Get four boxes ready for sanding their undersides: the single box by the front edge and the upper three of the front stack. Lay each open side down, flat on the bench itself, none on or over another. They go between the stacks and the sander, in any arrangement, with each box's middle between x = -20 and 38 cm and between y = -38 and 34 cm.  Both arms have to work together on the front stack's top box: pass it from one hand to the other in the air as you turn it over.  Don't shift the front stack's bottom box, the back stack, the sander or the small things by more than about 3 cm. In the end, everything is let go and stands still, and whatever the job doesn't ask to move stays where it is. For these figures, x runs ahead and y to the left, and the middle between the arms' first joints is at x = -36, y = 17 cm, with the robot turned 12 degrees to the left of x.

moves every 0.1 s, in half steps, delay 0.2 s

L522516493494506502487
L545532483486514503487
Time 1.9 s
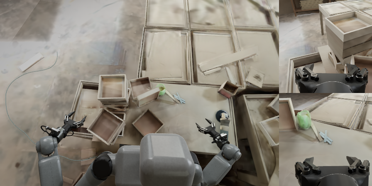C568 R620796310470559575593500537090e584776186 L396755315530556577592504462089e395724175

L576548473478520505477e476428506
L588556468472522508484e469412514
L578546473474520506477
L559530482482514503484
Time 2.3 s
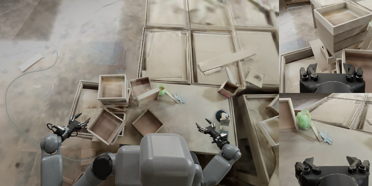C568 R620796310470559575593500537090e584776186 L406762311535565567588502453069e393718175

L530512492492506503490e487462513
L510502497e494470504
hold
hold
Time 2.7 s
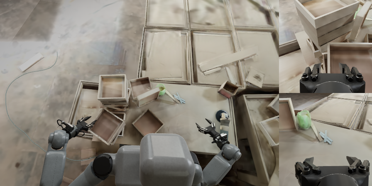C568 R620796310470559575593500537090e584776186 L416767308538573557584498446050e388709179

hold
L497526508500500502500
L493552517502498504500
Re520472473 L495564510500496502492e487480515
Re526462464 L498562504500498500492e489478515
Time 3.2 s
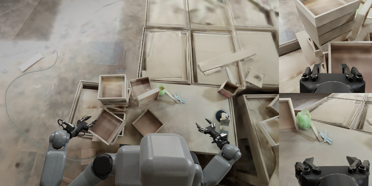C568 R620796310470559575593500537090e584775186 L415772310536573558584501446050e387708180

R497508492 L500558496498500498489
L498552496498498498492
Re518472477 L496530498498498500460
Re518472477 L498512498498500500463
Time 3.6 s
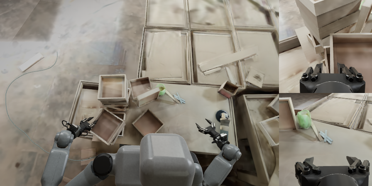C568 R620797309470559575593500537090e587772182 L415783310536573559585501447038e385706183

R500504498 L498504500500500500476
L496502500500498500493
L496502500500498500493
L496502500500498502493
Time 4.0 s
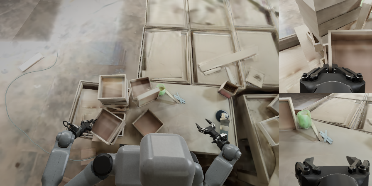C568 R620797310470559575593500537090e588769181 L415784310536573558585500447008e385706183

L496502500
L496502500
L498478500500500500493
L502454500
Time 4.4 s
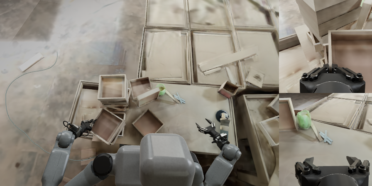C568 R620797310470559575593500537090e589768180 L415784310536573558585501447008e385706183

Re517474481 L545438513506518502493
Re520468477 L590434522512534503493
R498506494 L618444528514542503493
L628454531516546503493
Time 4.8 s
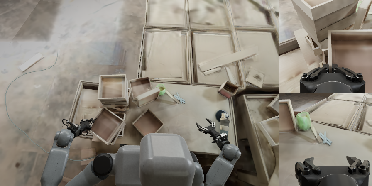C568 R620796310470558576593500537090e590767179 L419776311539573557581503442008e384706184

L634460529518548505493
Re515476485 L632462527518546505493
R491478491498496498500e524460476 L634464527520546507493
R481460479496490494500 L634468527522546507493
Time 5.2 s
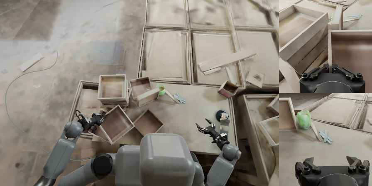C568 R620796310470558576593500536090e592764177 L447767318555568549555515418008e374708202

R479440479497486492500 L634472523524544506493
R477434480497484492500e538440473 L632478523527542508493
R477430484497484490500e546428473 L636486519529542508493
R477434482497482490500 L635490517531542508493
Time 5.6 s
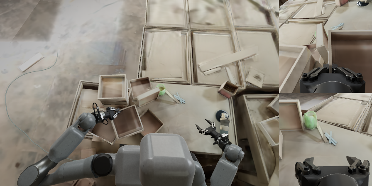C568 R615786306465561571589498545090e597757173 L473762324564564542526533409008e367709229

R475432488499478492500 L633496513533540508493
R478430493501478492500e550432493 L631498515535538508493
R474430502501478492500e558420496 L629502513537536508493
R470438504497478490500 L627502511539534507493
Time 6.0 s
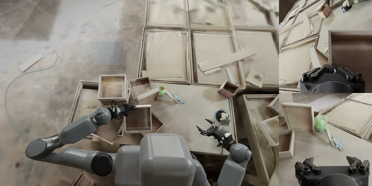C568 R610774303460564566583495556090e604747171 L497761328571559538501554416008e369709256

R463440515495476492500 L625506508538532505493
R458440527495476492500e577428537 L623504506540532505493
R455450539491478493500e586414550 L620504502540530503493e586488612
R453466543485480493500 L620498500542530501493e593484604
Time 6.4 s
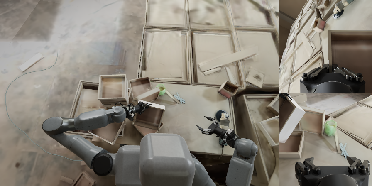C568 R603759304453567557572491569090e618734177 L526762331578551536477578442008e383710288

R449472552486482495500 L618496496542530501493
R446474556486484495500e579430599 L620492494542528499493
R451480551486486497500e564414590 L620488490544528497493
R457492543486488497500 L617488486544528497493
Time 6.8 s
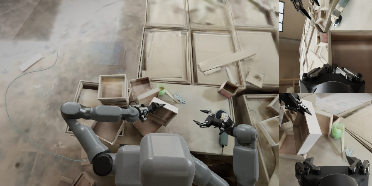C568 R595754312450574546564496576090e632722188 L548761330585541533468590471008e400709306

R476500526490494499500 L609486485540524495493
R488506507496496498500e507452516 L603484485538522495493
R496504502e500464498 L578486491530518496493
R498506500 L554488496522512497493
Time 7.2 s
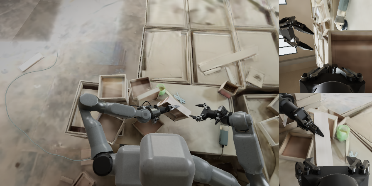C568 R589751319449578537559500581090e640709201 L572759327592529526469595507008e420708318

R496504500 L524494504510504499493
R496500502 L508494501
L500496504
L500496502
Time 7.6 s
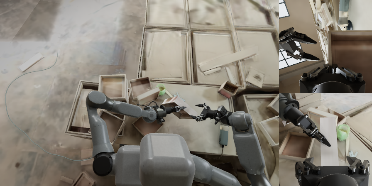C568 R589752319449578537559500580090e640705200 L581758326594525523471593520008e430708321

L500496502
L500496502
L500496502
L500496502
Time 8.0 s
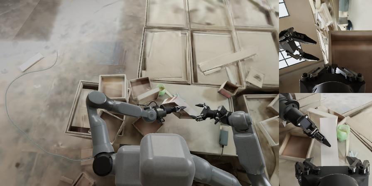C568 R589752319449578537559500580090e640705200 L581758326594524523471593520008e430707321

hold
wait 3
R490516507
R479534515
R471546514498500502495
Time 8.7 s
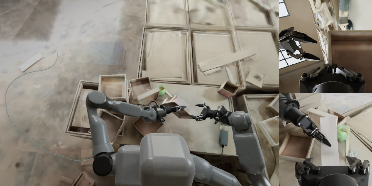C568 R589753320450578538560500580090e641705201 L581757326594524523471593520008e430707321

R469546514498498502495e508480524
R473542512498498500494e508476524
R478540507 Le496514498
R486522503496500500460 Le496514498
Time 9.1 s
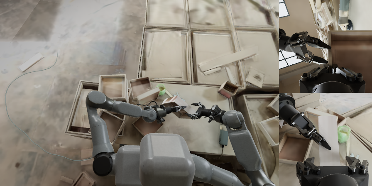C568 R583761324449577538560500580085e642703204 L581757326594524523471593520008e430707321

R494508498498500500460
R500502500500500500460
R498502496498498500460
R498502496498500500460
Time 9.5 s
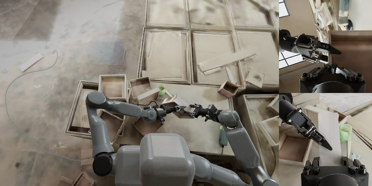C568 R582763325450578538560500580053e642702207 L581757326594524523471593520008e429708321

R498500498500500502460
L502500500502500498525
L502500500500500498525
L500502500500500500520
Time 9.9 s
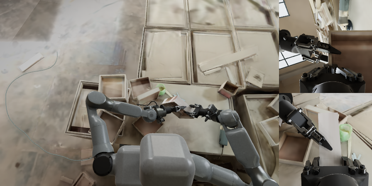C568 R582764324449578537560501580053e642702207 L582757326594524523472594521012e429709321

L498504500500500502506
L498506500
hold
hold
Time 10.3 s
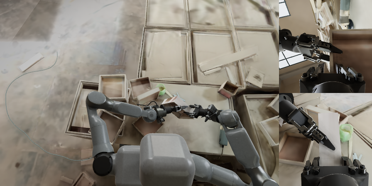C568 R581764324449578537559501580053e642702206 L582757326594523523472594521032e429709321

L476494494500500500506
L451488487500500500506
R515510509506500494490e498480496 L416490476499502508506
R527518520513500487490e495474492 L395496463497506514500
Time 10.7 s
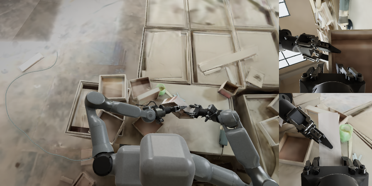C568 R581763324449577537559501580053e642701206 L577756326594524524471593521037e423706319

R550536529523500478490 L387516459494508530500
R565546538530498472490 L387542454491512545500
R579554539534500470490 L387538456493514547500
R583556541536500468490 L383540462493512547500
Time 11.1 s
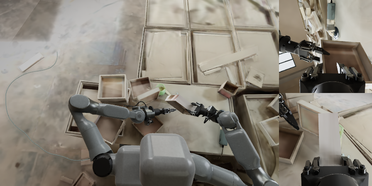C568 R589767331458576549558481579053e641699204 L557759319589541518456588519039e408697311

R590560534536500468490 L383534462495512546500
R592560530536500468490 L383534462495514546500
R600564523536502466490 L383530462495514544500
R598566519536498466490 L379530464495512544500e467470454
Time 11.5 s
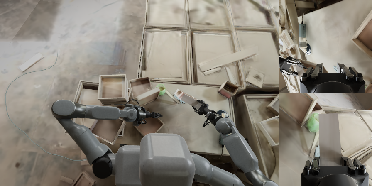C568 R609778343477564573546441567053e640696202 L528769310568574505427565521039e396683299

R593576512534494468490 L379528464495514542500e471478458
R591584506534492468490 L381526466495514540500
R579596489530486470490e525534568 L380528470493514541500
R567602477526480472490e526542584 L380528468493514541500
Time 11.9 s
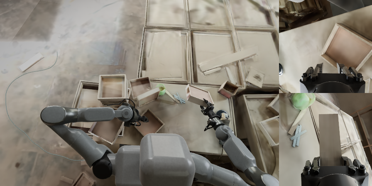C568 R630788347488544589526415545053e642697209 L502775302541591496412540527039e391676291

R549582481519484479490 L378528470491514541500
R529564486511488483490 L378528468489516541500
R505536492503492492490 L384528476490514537507
R500518496 L392526479490512533507e494502494
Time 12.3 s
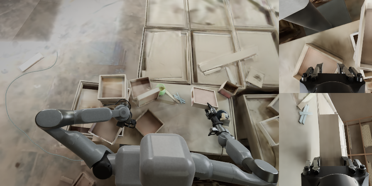C568 R640802344485532594509406533053e646702221 L479780297514598487408518535039e390672287

L421520483492510525508e494506498
L447514486493506517505
L471506492497502508500
L492502497
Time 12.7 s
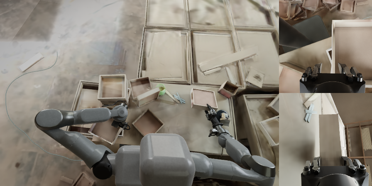C568 R641806343484532593506406533053e647704225 L459785293490598481410499543049e389671286

hold
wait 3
R498520500502496502490 L502514494494498498500
R498540500502492502490 L503530488486498497500
R494552496494494496514 L503544490488498497492
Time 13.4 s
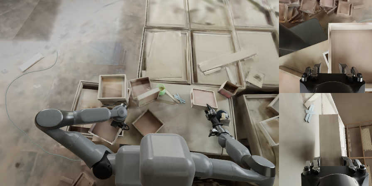C568 R641806343482530594506405531053e647704227 L458786292490597479410500543049e390673287

R492546497489496491514 L502548496496498498492
R492538499489498489527 L502544494498498500489
R492538497489498489518 L502540496498500500493
R490534497489496489519 L500524498500500500460
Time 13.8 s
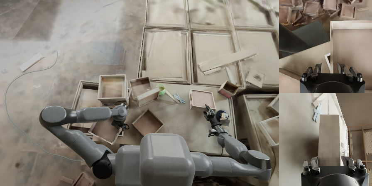C568 R640815343482536591499407536070e647707232 L458795290491596474409503541041e390678290

R490534497489496491511 L500508498500500500463
R497518480494500494507 L502502500500500500476
R502506464 L502500496498500500493e510486503
R508496445 L504474498498498498493e507468491
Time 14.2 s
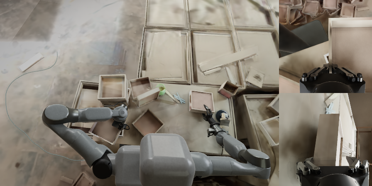C568 R639820343483542589492409541089e647707232 L458798291491596475409502542008e391679291

R514490439 L506448502500498498493
R510454443496504506500 L536428526505490492494
R507420449495506510500 L565420548509482485494
R496390468492518523500 L591422566513476481494
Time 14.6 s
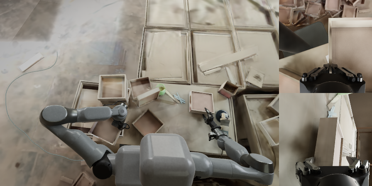C568 R639816332482544588494410543089e645702222 L461789291494596473408505538008e392673289

R485382479488528535500 L601426569514472477494
R469372486487528541500e441456370 L608432563512474473494e510490503
R469374486485528539500e436462382 L614436556510476471494e511500513
R470362494485528539500 L623446546508476467494
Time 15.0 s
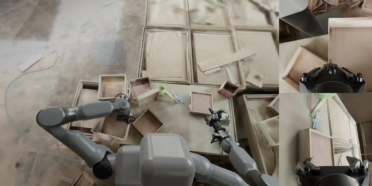C568 R636798328485548586517415550089e639693202 L478776301512597480404516522008e394667288

R466364494483524539500 L629452539508478465494
R460368495480522535500 L632464525505482462494
R456374497476522536500 L635470517505484460494
R438388500474518536500e478502473 L633480513507488457494
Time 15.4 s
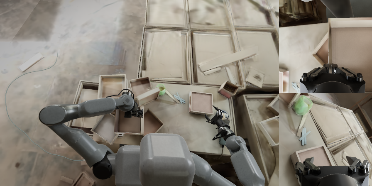C568 R630773327486556582552434554089e629686185 L505766309538592490408539506008e397668292

R430402503474516536500e497516492 L637482509509490455494e526554552
R406426508474514536500 L635488507509492453494e532566558
R390454507472510536500 L639488509511494451494
R376484504472506534500 L632488523517492453494
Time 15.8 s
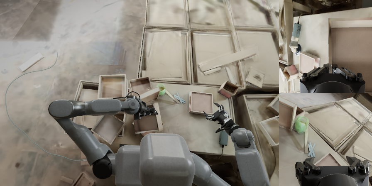C568 R616751326481569570578467553089e626685183 L537761314570572502428570501008e404678303

R380502504472504530500 L627486540521490452494
R400510503478500524500e532484558 L616484556525490454494
R426510503485500517500e513458547 L611484565529490456494
R466514496490500507500 L597484572529488460494
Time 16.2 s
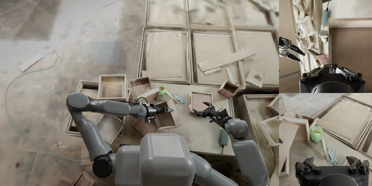C568 R596749327470575559585493552089e632687190 L560759321588546515453588508008e414691313

R485512493494498502500 L585486570530488464494
R496506496e486458505 L562488558524490474494
R496504496e482446503 L545492543517494483494e539558509
R505510492 L524490522509498489494e516536503
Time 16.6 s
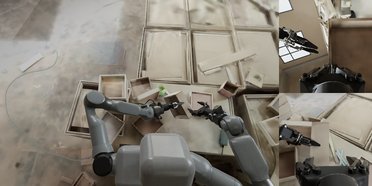C568 R589749328465575556585500553089e633681195 L581756336594514530478594526008e429708321

R502506494 L511490509502498494494
L506488500
L506488498
L506488498
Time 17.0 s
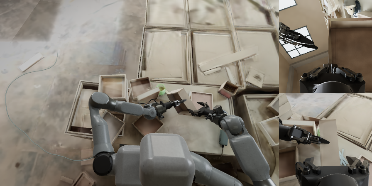C568 R590750327466576555585501552089e632676196 L583756339594510532481594528008e432713322

L506488498
L504492500
L502494502
L500496500
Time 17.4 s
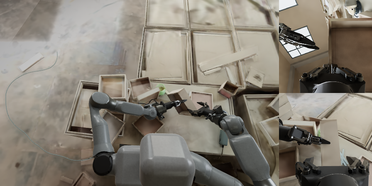C568 R590750327465576555585501552089e632676196 L584755339594509532482594528008e432713322

hold
hold
hold
R493516511
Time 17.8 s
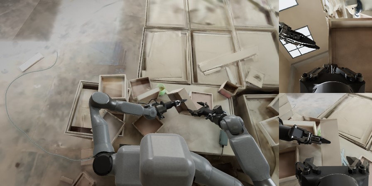C568 R590750327465576555585501552089e632675197 L584755339594508532482594529008e432713322

R486532523
R476544526500498500495e517488551
R474548526498498502495e516482555
R479548517496500500495
R481540517
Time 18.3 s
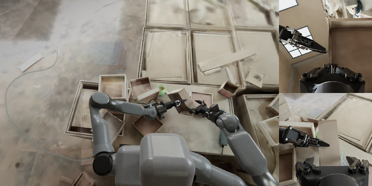C568 R587757333466576556585500552086e635675203 L584755339595508532482594529008e432713322

R485522509498498500460e506494528
R490508503498498500460e499486516
R500504498500500500460
R494504496500498502460
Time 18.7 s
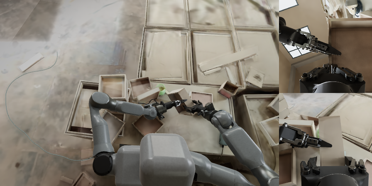C568 R586761336466576555586500552060e637675209 L584755339595508532482594529008e432713322

R494504494498498500460
R494504494498498500460
R494504496 L500500502500500500526
R494504496 L500500502500500500526
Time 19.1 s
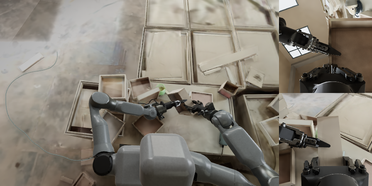C568 R585761336466576555585500552060e637674210 L584755339595508531482594529008e432713322

R496502498 L500502502500500500521
R506496506 L500506502500500502505
R506494506 L500506500
R504496506 L500506500e498508498
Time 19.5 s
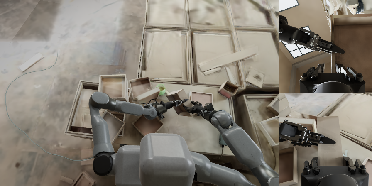C568 R584763334465577554585501553060e637674210 L584754339595507531483594529032e432713322

R502496504 L500506500e496510498
R502496504 L474500494498498500506
L451496485500500500506
R511500487504498496490e475456488 L424510471492498507507
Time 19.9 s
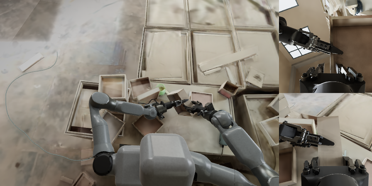C568 R585762335465577554585501553060e636673210 L583754339595508532482594529033e431713321

R522504470507494489490e460440473 L409524464485496513500
R546522437510490477490 L428550469476494524500
R557524422516486471490 L452570477468492530500
R564526409518484469490 L463572484466490532500
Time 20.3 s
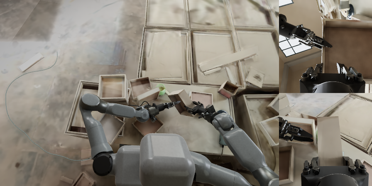C568 R588762331468574559581490557060e630665204 L566761335591521534471594517040e419709317

R568530409520484469490 L463570490464488532500
R564534413520488471490 L466566494466488532500
R559536422520490473490e448498439 L470568496466490532500
R551536430520490477490e466514446 L470568504466488532500e521498509
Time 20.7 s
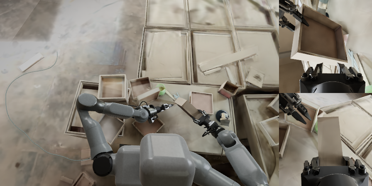C568 R600767315476570567566461564060e617658191 L557777332579552532448585489040e418706317

R546534439523490478490 L468566508468488532500e527502510
R546538443521492479490 L470564506466488532500
R544540445519492481490 L466566506466486532500
R541542449521490483490 L464558508468486532500
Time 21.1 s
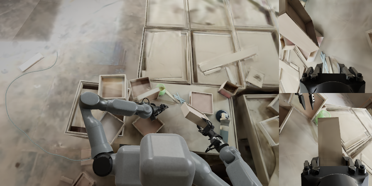C568 R609774302481562576549439562060e611661182 L549793331560578520431563463040e423704319

R541546451523490482490 L462558505466486532500
R537550453523490480490e500586448 L460554501466484530500
R537552457523490480490e499594448 L454554499466484530500
R537554461527490482490 L451550493468486530506
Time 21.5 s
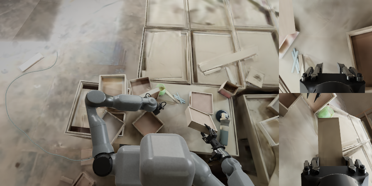C568 R617783292481553583532424556060e611673174 L541804330538592503425533443040e432704322

R539560461527490482490 L451544491470486528506
R538566463525488482490 L463532492477490522508
R536568468525488482490e524600500 L474524496485492515505
R531558478521490485490e533574516 L488512497492496507500
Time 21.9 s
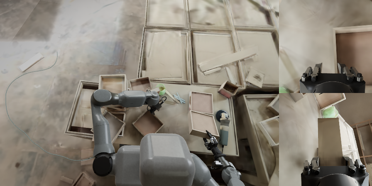C568 R623795283479540589514411543060e612692167 L531812327520597486427505432047e438706323

R519550485515492489490 L496506498
R508524495508496495490
R502508502e511506509
R498498504e509496507
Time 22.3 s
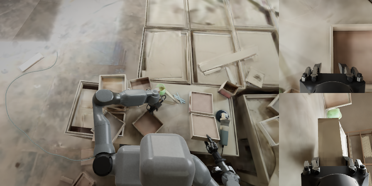C568 R628804279476532592504406534060e616704168 L530814327517597483428501430049e439707323

hold
hold
hold
hold
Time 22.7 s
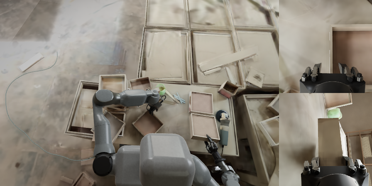C568 R628804279476531592504406533060e618706169 L530814327517597483428500430049e440708324

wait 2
R498520500502494502490 L502520498500500500496
R496542500502488504490 L504540498
R498552500496490496514e539520537 L504554494500500500492
R496544502493494488514e530498530 L504556496500500500494
R490546497489494487527 L504550496500500500492
R489548493489496485518 L504544496500500500495
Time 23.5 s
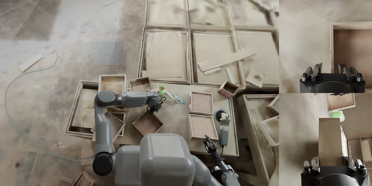C568 R628812280472533590500406534069e621709173 L531823326517597483428501431042e442712324

R490542495491498485513 L502526498500500502461
R490538497491498487505 L500510500500500502463
R499522478494498494500 L500500502500500500476
R509506459 L498500502500500500494
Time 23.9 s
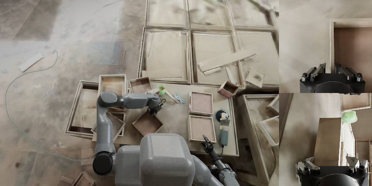C568 R626820279475542587489409540089e623709174 L532828325517597482428500431007e443716323

R518494443 L500474504502500498493
R518486439 L502448504502500498493
R509448457490508503500 L525422510509504489493
R498418472482516505500 L547412513519510479493
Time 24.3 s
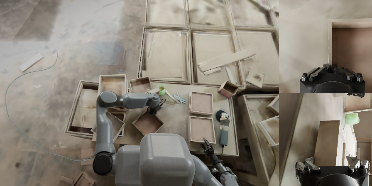C568 R627818271474541587489409540089e620703172 L531824326517597483428501430008e442714323

R470412502473524512500 L557410516524512472493
R455422521465530518500 L561412514526512470493
R442420538470526524500 L563416514528512470493
R445424540474522524500 L565418512530512470493
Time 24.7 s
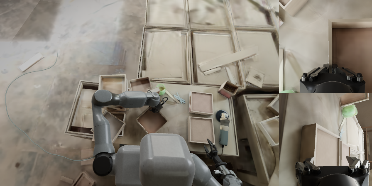C568 R624802272485555582507417556089e613682171 L542808331534594497426525438008e437707323

R447428544478518524500 L563422512530512468493
R449430546482514525500 L561426510528512468493
R453432547484512525500 L559432508528512468493
R455434547486512527500 L561434508530512468493
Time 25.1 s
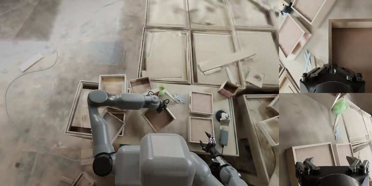C568 R614787282486564576533431564089e607662177 L555793335554583513430553452008e432705322

R453436549488510527500e474448530 L554440504530510468493
R457438549488508527500e478460524 L552442502530510468493
R462438555492508527500 L548446501528510470493
R464442555492508527500 L544448503528510470493
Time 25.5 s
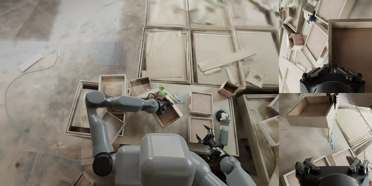C568 R605773293479566572554447565089e603650185 L567780338574563526443578473008e429707321

R464448557490508527500 L540448503530510470493
R466450558490508527500e507490522 L536450502530510470493
R466454560488510529500e517500517 L532450500530508472493
R467452568488510529500 L526452502528508472493
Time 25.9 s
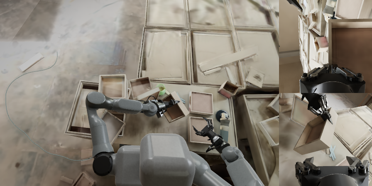C568 R598762305471565570570465562089e603645192 L577769340587538531461592496008e429712321

R469462576482512531500 L524454502526508474493
R471470582478516534500 L520462503524506476493
R476478568482510525500e555520542 L516468501521504483493e514502503
R481486549487506517500e544522531 L510478501515502487493e514494505
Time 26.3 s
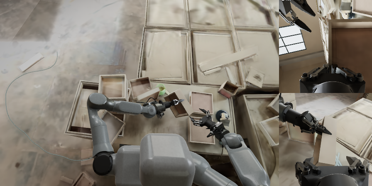C568 R592754320464566566584492554089e609645197 L582759341594514532480597517008e429716321

R488490529497502508500 L506482502510502493493
R495496508 L502492502
L502492500
L502494500
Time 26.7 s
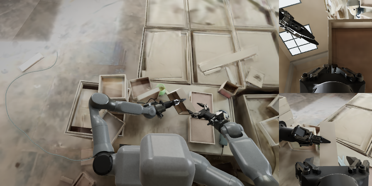C568 R590752327461566564585501552089e615648202 L583757341595507531485596523008e431716321

L502494500
L500496500
L500496500
hold
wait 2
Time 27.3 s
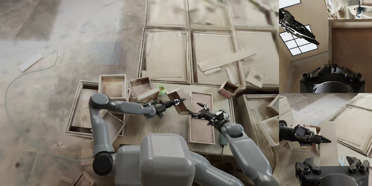C568 R590752326460566563585501553089e617648204 L583756341595507531485596524008e431716321

hold
R493514517
R482528531498502500500
R470536538498500502495
R466538538498500504495
R472536534498500502494
R472530530
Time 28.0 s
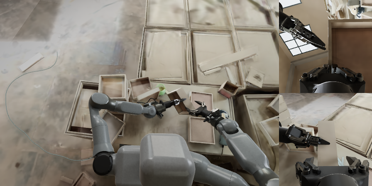C568 R588757333462567564586500551087e622651209 L583756341595507531485596524008e431716321

R481516517500500502460
R490506505500500502460e512516505
R496502500500500502460
R504502504500500500460 L502500496
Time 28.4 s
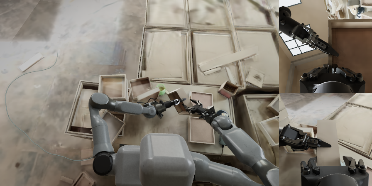C568 R583761337461567564586501551056e628655216 L583756341595507531485596524008e431716321

R504500502500500500460
R506500502500502500460 L502498496
R504500502 L502498496498500500525
R504500502 L502498496498500500525
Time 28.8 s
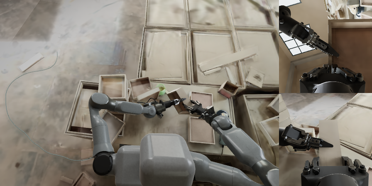C568 R583761337461566563586502552056e628656215 L583756342595507532485596524008e431716321

L502500498500500500520
R496498500 L498508502500500500506
R496498500 L498508502
L498508504e502494502
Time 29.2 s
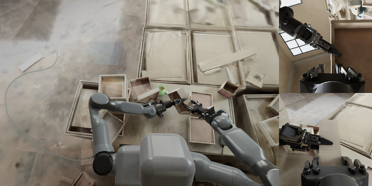C568 R584762337462567564586501551056e628656215 L584755340595506531486596524032e431715321

L498506504e502492502
L476498494500500500506
L451496485500500500506
R498506500506496494490 L418506469499502508507
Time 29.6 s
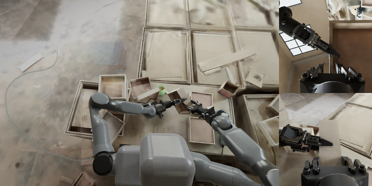C568 R584762338461567564586501551056e628656215 L582756341595507531486596523034e428714320

R496514498511492489490 L399516455497506516500
R489532491517486483490 L398540451494512530500
R485544485522482476490 L408560448491518543500
R481550479524480476490 L407558452491518549500
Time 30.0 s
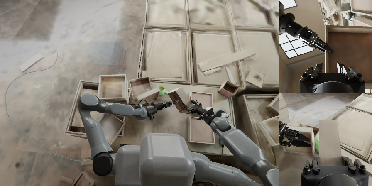C568 R583763338463563568582489555056e629657217 L563761334594520527474594522040e415705315

R478550475526480476490 L401556455491516549500
R478550469524482476490 L396550451493518547500
R476548466523482478490e525536520 L392550449493518547500
R475544464523482478490e527540518 L390544451495516546500
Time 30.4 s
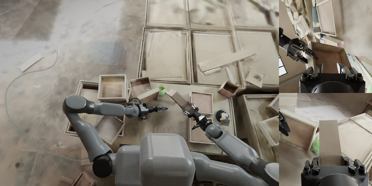C568 R580771335465555576569460561056e633661221 L542774324583554512445580522040e404689307

R475540464523482478490 L390542449495516546500
R473542456523482478490 L388538447495518544500e479456463
R477546451522482476490 L386536450495518542500e482464465
R478552445522482476490 L386536452493516543500
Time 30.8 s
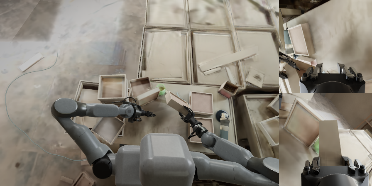C568 R576778328463546580550437559056e638669226 L518783314560580500424558528040e400676299

R482556441524482476490 L384536452493516543500
R483572425526480474490 L384534452493518543500
R484584413528480472490 L382532452491518543500
R488590409524482474490 L383532454491518541500e512476495
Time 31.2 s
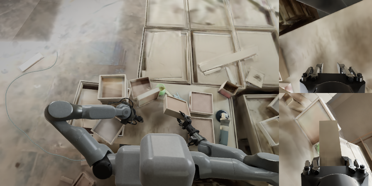C568 R572787317459537584527417549056e643682231 L493791304532594490413533537040e399669295

R488586409523482478490 L381532456491518541500e516482501
R491566428517486485490 L387528458488518537507
R492550446511492489490 L395524461488516535507
R494522474506496494490 L420520471492510527507
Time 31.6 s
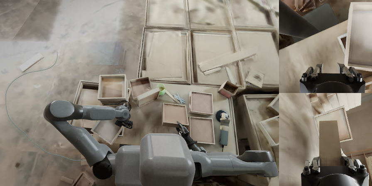C568 R571803301455529584506407536056e647699236 L468797296501598482413510548042e402665295

R495510488 L444514478493508518500
L471508484497504508500e522484507
R498498498 L491502491e516484503
R498496498 L498498494
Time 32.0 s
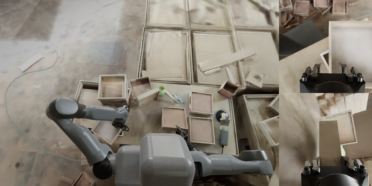C568 R571806298454529584503406534056e647704236 L456800293486597479415499553049e406663297

R498496498 L500500494
L500500494
L500500494
L502498498
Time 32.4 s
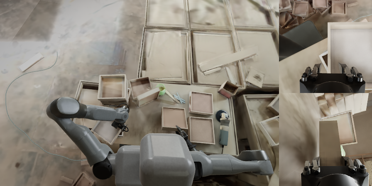C568 R571806298454529584503406534056e647704236 L456800292486597479415499553049e407662297

L502500498
L500500500
hold
hold
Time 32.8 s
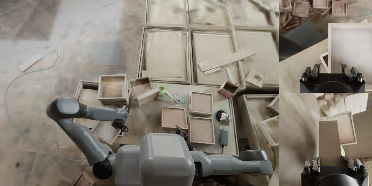C568 R571806298454529584503406534056e647705236 L456800292486597478415499553049e408663298

R500520500 L500520496500500500496
R500540500 L499540490
R496542500500498494514 L497550484498500502492
R492534501497498488514 L497552488498500502494e526530536
R492528501495498486526 L495548492500500500492e526526532
R492526501495498486518 L495542490500500500495
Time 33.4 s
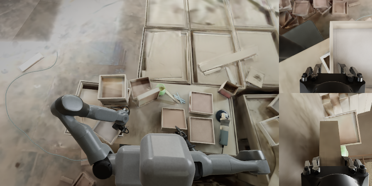C568 R570813297454531583498406534066e647709236 L456809290486597478415499553042e410667302

R492528501495498484517 L498524494500500502461
R492528499495498484509 L498508498500500502463
R492524499497498486505 L498502504500500500476
R492524501497498488500 L500500502500500500493
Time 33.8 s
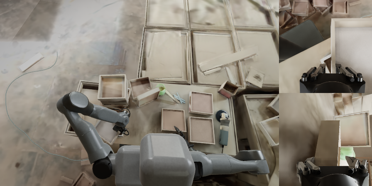C568 R569818297457539581486408537088e647710236 L455814288485597479415499553008e413670306

R503514484498498494500 L502474504500498500493e505468486
R514502467 L504448506500498500493e502446470
R527502450 L536432526501490488493
R532498444 L569428539501478478493
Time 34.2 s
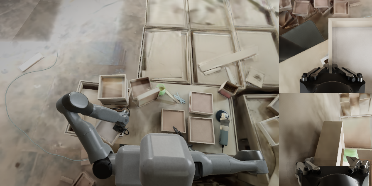C568 R569819295458541581482409536089e647710236 L456809289486596478415499552008e412667303

R523460460492502503500 L590432556502472474493e481462459
R514428475488502507500 L596436562502472472493e486474469
R488410527479504519500 L600438559502472470493
R469414568472506528500 L602438559502470468493
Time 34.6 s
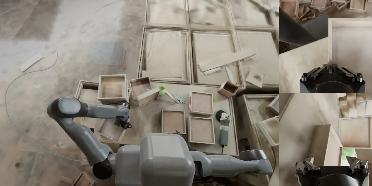C568 R572810287457542580486409539089e646699236 L472796296507597475408516536008e409659296

R460398597476506532500e469380460 L606438555500472466493
R462396597476506532500e464392444 L606438553500474464493
R473390598478508530500 L608440549501474462493
R474388590480508531500 L609442543501476462493
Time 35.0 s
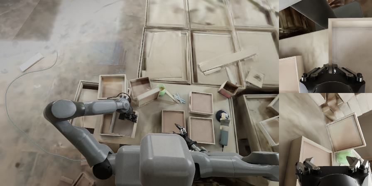C568 R563794301449548571510421560089e642678231 L494784306535591479409539516008e406659293

R487392573484508527500 L611444539499478462493
R494400561484508523500 L613446541501478460493e486548523
R507408550484510523500e460452447 L613448541503480458493e486558529
R513412543486512523500e462462444 L615448536503482458493
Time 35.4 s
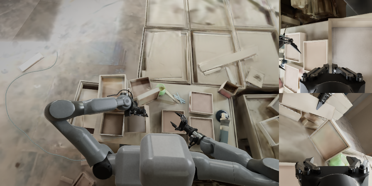C568 R559773316443547567531437571089e634663222 L517773314562578489422563501008e404664296

R525418540485516521500 L615454540507482459493
R530424536485516521500 L615458540511482459493
R546436525484518523500 L613466542513484459493
R555446518482522525500e467484450 L613468546515484459493e546582561
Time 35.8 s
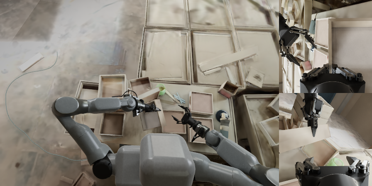C568 R561758323441545567548452574089e627655214 L539765322581558501442581496008e406674302

R579466509478530526500e474500440 L612474553517484459493e558594562
R592474504478534532500 L612476555519484459493
R602494493478534530500 L602482555522484462493
R603510487478534526500e486504467 L596484554522484466493
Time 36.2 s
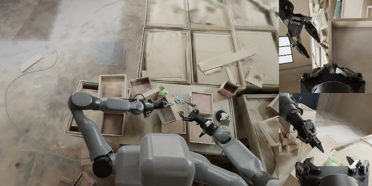C568 R575748325445544571571480567089e620651205 L565758334594527519472596503008e418692315

R583514486483526519500e494512468 L573490543516488475493
R560504492491518515500 L552490533513492481493
R532504496495510508500 L524492524507494489493e518538505
R512500499 L509492509e502520500
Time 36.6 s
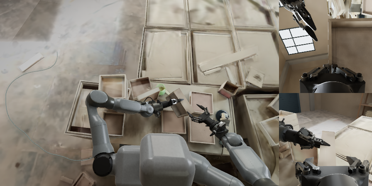C568 R591751323452545575584499554089e618651201 L581757342595506530489599514008e431706322

L500492506
L500490504
L500492504
L500492504
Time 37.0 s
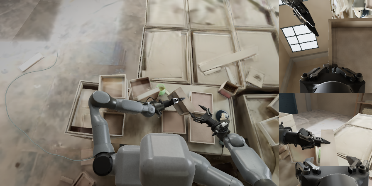C568 R592751323453545576585500553089e617651200 L582757343595505531490599514008e433709322

L500494502
hold
hold
hold
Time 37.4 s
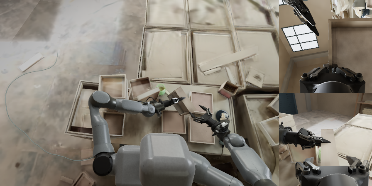C568 R592751323453545576585501553089e618651201 L582756343595504531491599514008e433709322

hold
R491510515
R480522531
R467528540
R461528541
R461528541500498502495
R461528541500498502495
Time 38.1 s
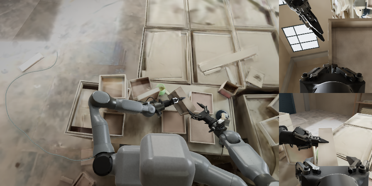C568 R589755330454545576586500552089e624656206 L582756343595504531491599514008e433709322

R464524536500496502494
R470520532e536546524
R483512519500498500460e521530511
R488500507500498502460 Le496510498
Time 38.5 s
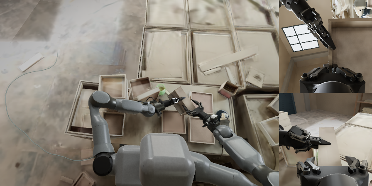C568 R584761338454546576585501552083e631662212 L582756343595504531491599514008e433710322

R496496502500500500460 Le496510498
R500498504502500500460
R500496504502500500460
R500498504502500500460
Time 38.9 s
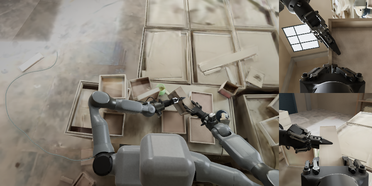C568 R582761338452546575585501553055e633665213 L582756343595504531491599515008e433710322

L500502500500500500525
L502502500500500500525
L500504498498500500521
R496498498 L500506500498500500506
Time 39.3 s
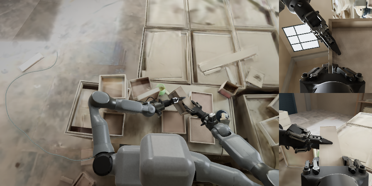C568 R583761339453545576585501553055e633665213 L582755343595503531492599515027e433710322

L500504500
hold
hold
L476500496
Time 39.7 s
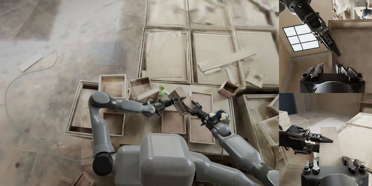C568 R583761339453545576585501553055e633665213 L582756343595504531492599514032e430710321

L451498487
R501494478502496496490 L420488475502504502500
R499488456505492490490 L402476467502508500500
R499480422513488481490 L392458473500510500524
R495472396518482475490 L392450473498514500524
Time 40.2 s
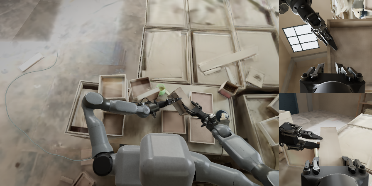C568 R582759334451545575583497556055e629662209 L567754340596504529492598515032e418706316

R489480391520480473490e427470405 L392438479502516500531
R485486401524482474490e438506390 L391440483502516500519
R473486426529484482490 L399440487502514498524
R468494440527484486490 L407444488500512500516
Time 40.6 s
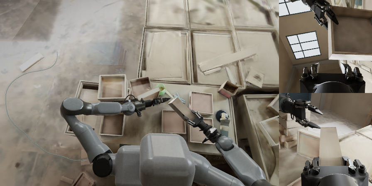C568 R577755313447543573569472567055e619656196 L544743335598504518493599515068e397696302

R461504451527482488490e486576415 L433458490500510500515
R457510459527484490490e492602406 L452470495502506500508e463502450
R448506473534484494490 L476488498500504500505e480508473
R442510478534482496490 L492492503
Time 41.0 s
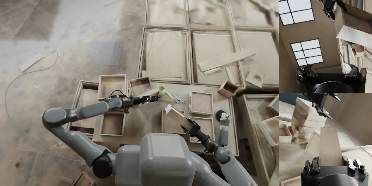C568 R569757300440535572554451569055e615667181 L530734333599504510494599515088e384691289

R435518482532480496490
R431526487534478496490e509638459
R421532489536476496490e508654471
R420536497538478495490
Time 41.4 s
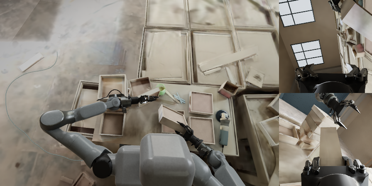C568 R555763294430523567538433564055e616689171 L529733334599504510494599516089e382692286

R414542500536478496490
R410550504536478494490
R412556508532482492490e527616546
R415558514528486492490e534596560
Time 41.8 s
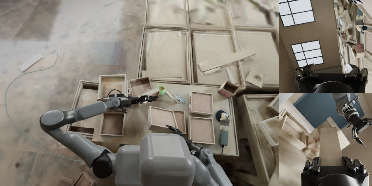C568 R540773292421515559524418552055e617714169 L529733334599504510494599516089e382692286

R416568506519484489490
R425570513515490489490
R431578521513498485490e497582542
R432586525509502483490e482580533
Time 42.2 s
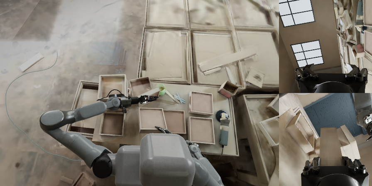C568 R522790293416514552508408538055e619737178 L529733333599504510494599516089e382692286

R445564514505500488490
R461542517504502494490
R481518513
R493502509e482514493
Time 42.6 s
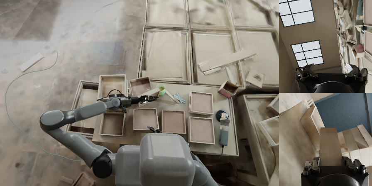C568 R511805296418521553498406534055e615749182 L529733333599504510494599516089e382692286

R498496504e487506491
R500496506
R502496504
R502496504
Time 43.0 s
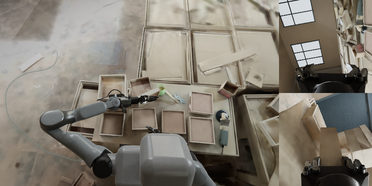C568 R510806297418520553498406534055e613753182 L529733333599504510494599516089e382692286

R500496502
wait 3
R500518500
R500538500
R496542496501500492514
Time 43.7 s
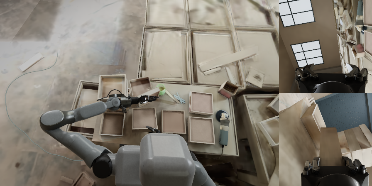C568 R510806297418519554499406533055e612753182 L529733333599504510494599516089e382692286

R492530497503498484514e473512486
R490520495503496482527e471510482
R494520498505498482518
R496524496505498482517
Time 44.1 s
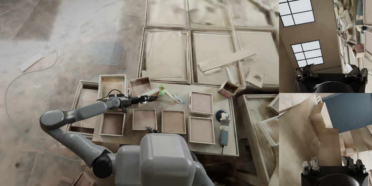C568 R509812296419525553492405532068e610755182 L529733333599504510494599516089e382692286

R491526493503496480509
R489526493503496480505e471508484
R489522493503496482500e462512478
R494522498503500484500
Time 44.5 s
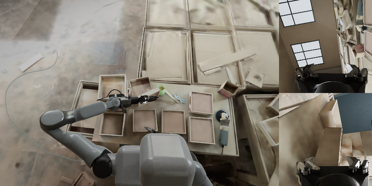C568 R508818295422536552475407527089e606756180 L529733333599504510494599516089e382692286

R496520498503500484500
R509512485501498490500
R524504476e496474476
R540508469e504462474
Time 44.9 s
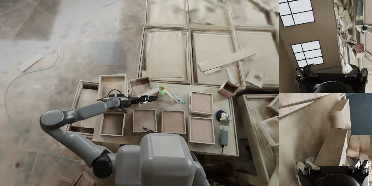C568 R508820295426541552467409525089e603756177 L529733333599504510494599516089e382692286

R546508469
R548498469
R550492471
R551472477
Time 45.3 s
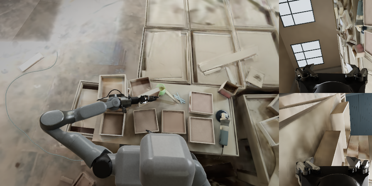C568 R516819290425541552467409524089e606748173 L529733333599504510494599516089e382692286

R553458480e556420502
R545460485e559424510
R535474482
R519492487
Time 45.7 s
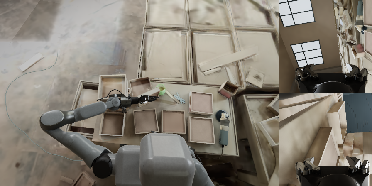C568 R525810287426541553467409524089e612737172 L529733333599504510494599516089e382692286

R508504493e512484505
R504508496e510492505
R502508494
R502508494
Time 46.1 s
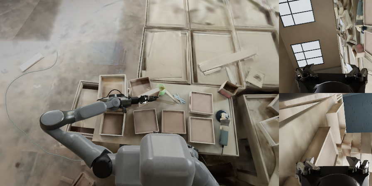C568 R527808286426542552466409524089e616732173 L529733333599504510494599516089e382692286

R502508496
R502506496
R502506498
R502504498
hold
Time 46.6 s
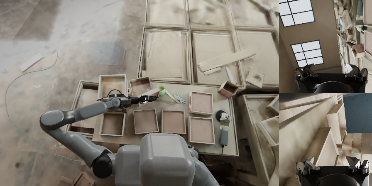C568 R527808286426542552466409525089e617731173 L529733333599504510494599516089e382692286

hold
hold
hold
hold
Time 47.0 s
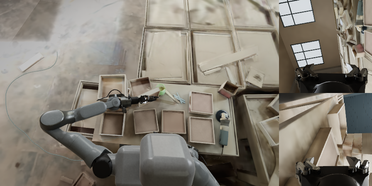C568 R527809286426543552465410525089e617731173 L529733333599504510494599516089e382692286

hold
hold
hold
hold
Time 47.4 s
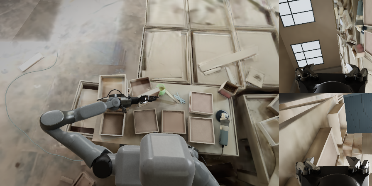C568 R527809286426543552465410525089e617731173 L529733333599504510494599516089e382692286

hold
hold
hold
hold
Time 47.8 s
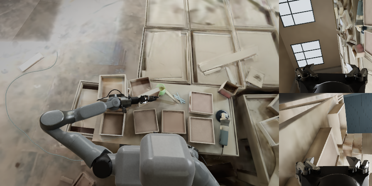C568 R527809286426543552465410525089e617731173 L529733333599504510494599516089e382692286

done
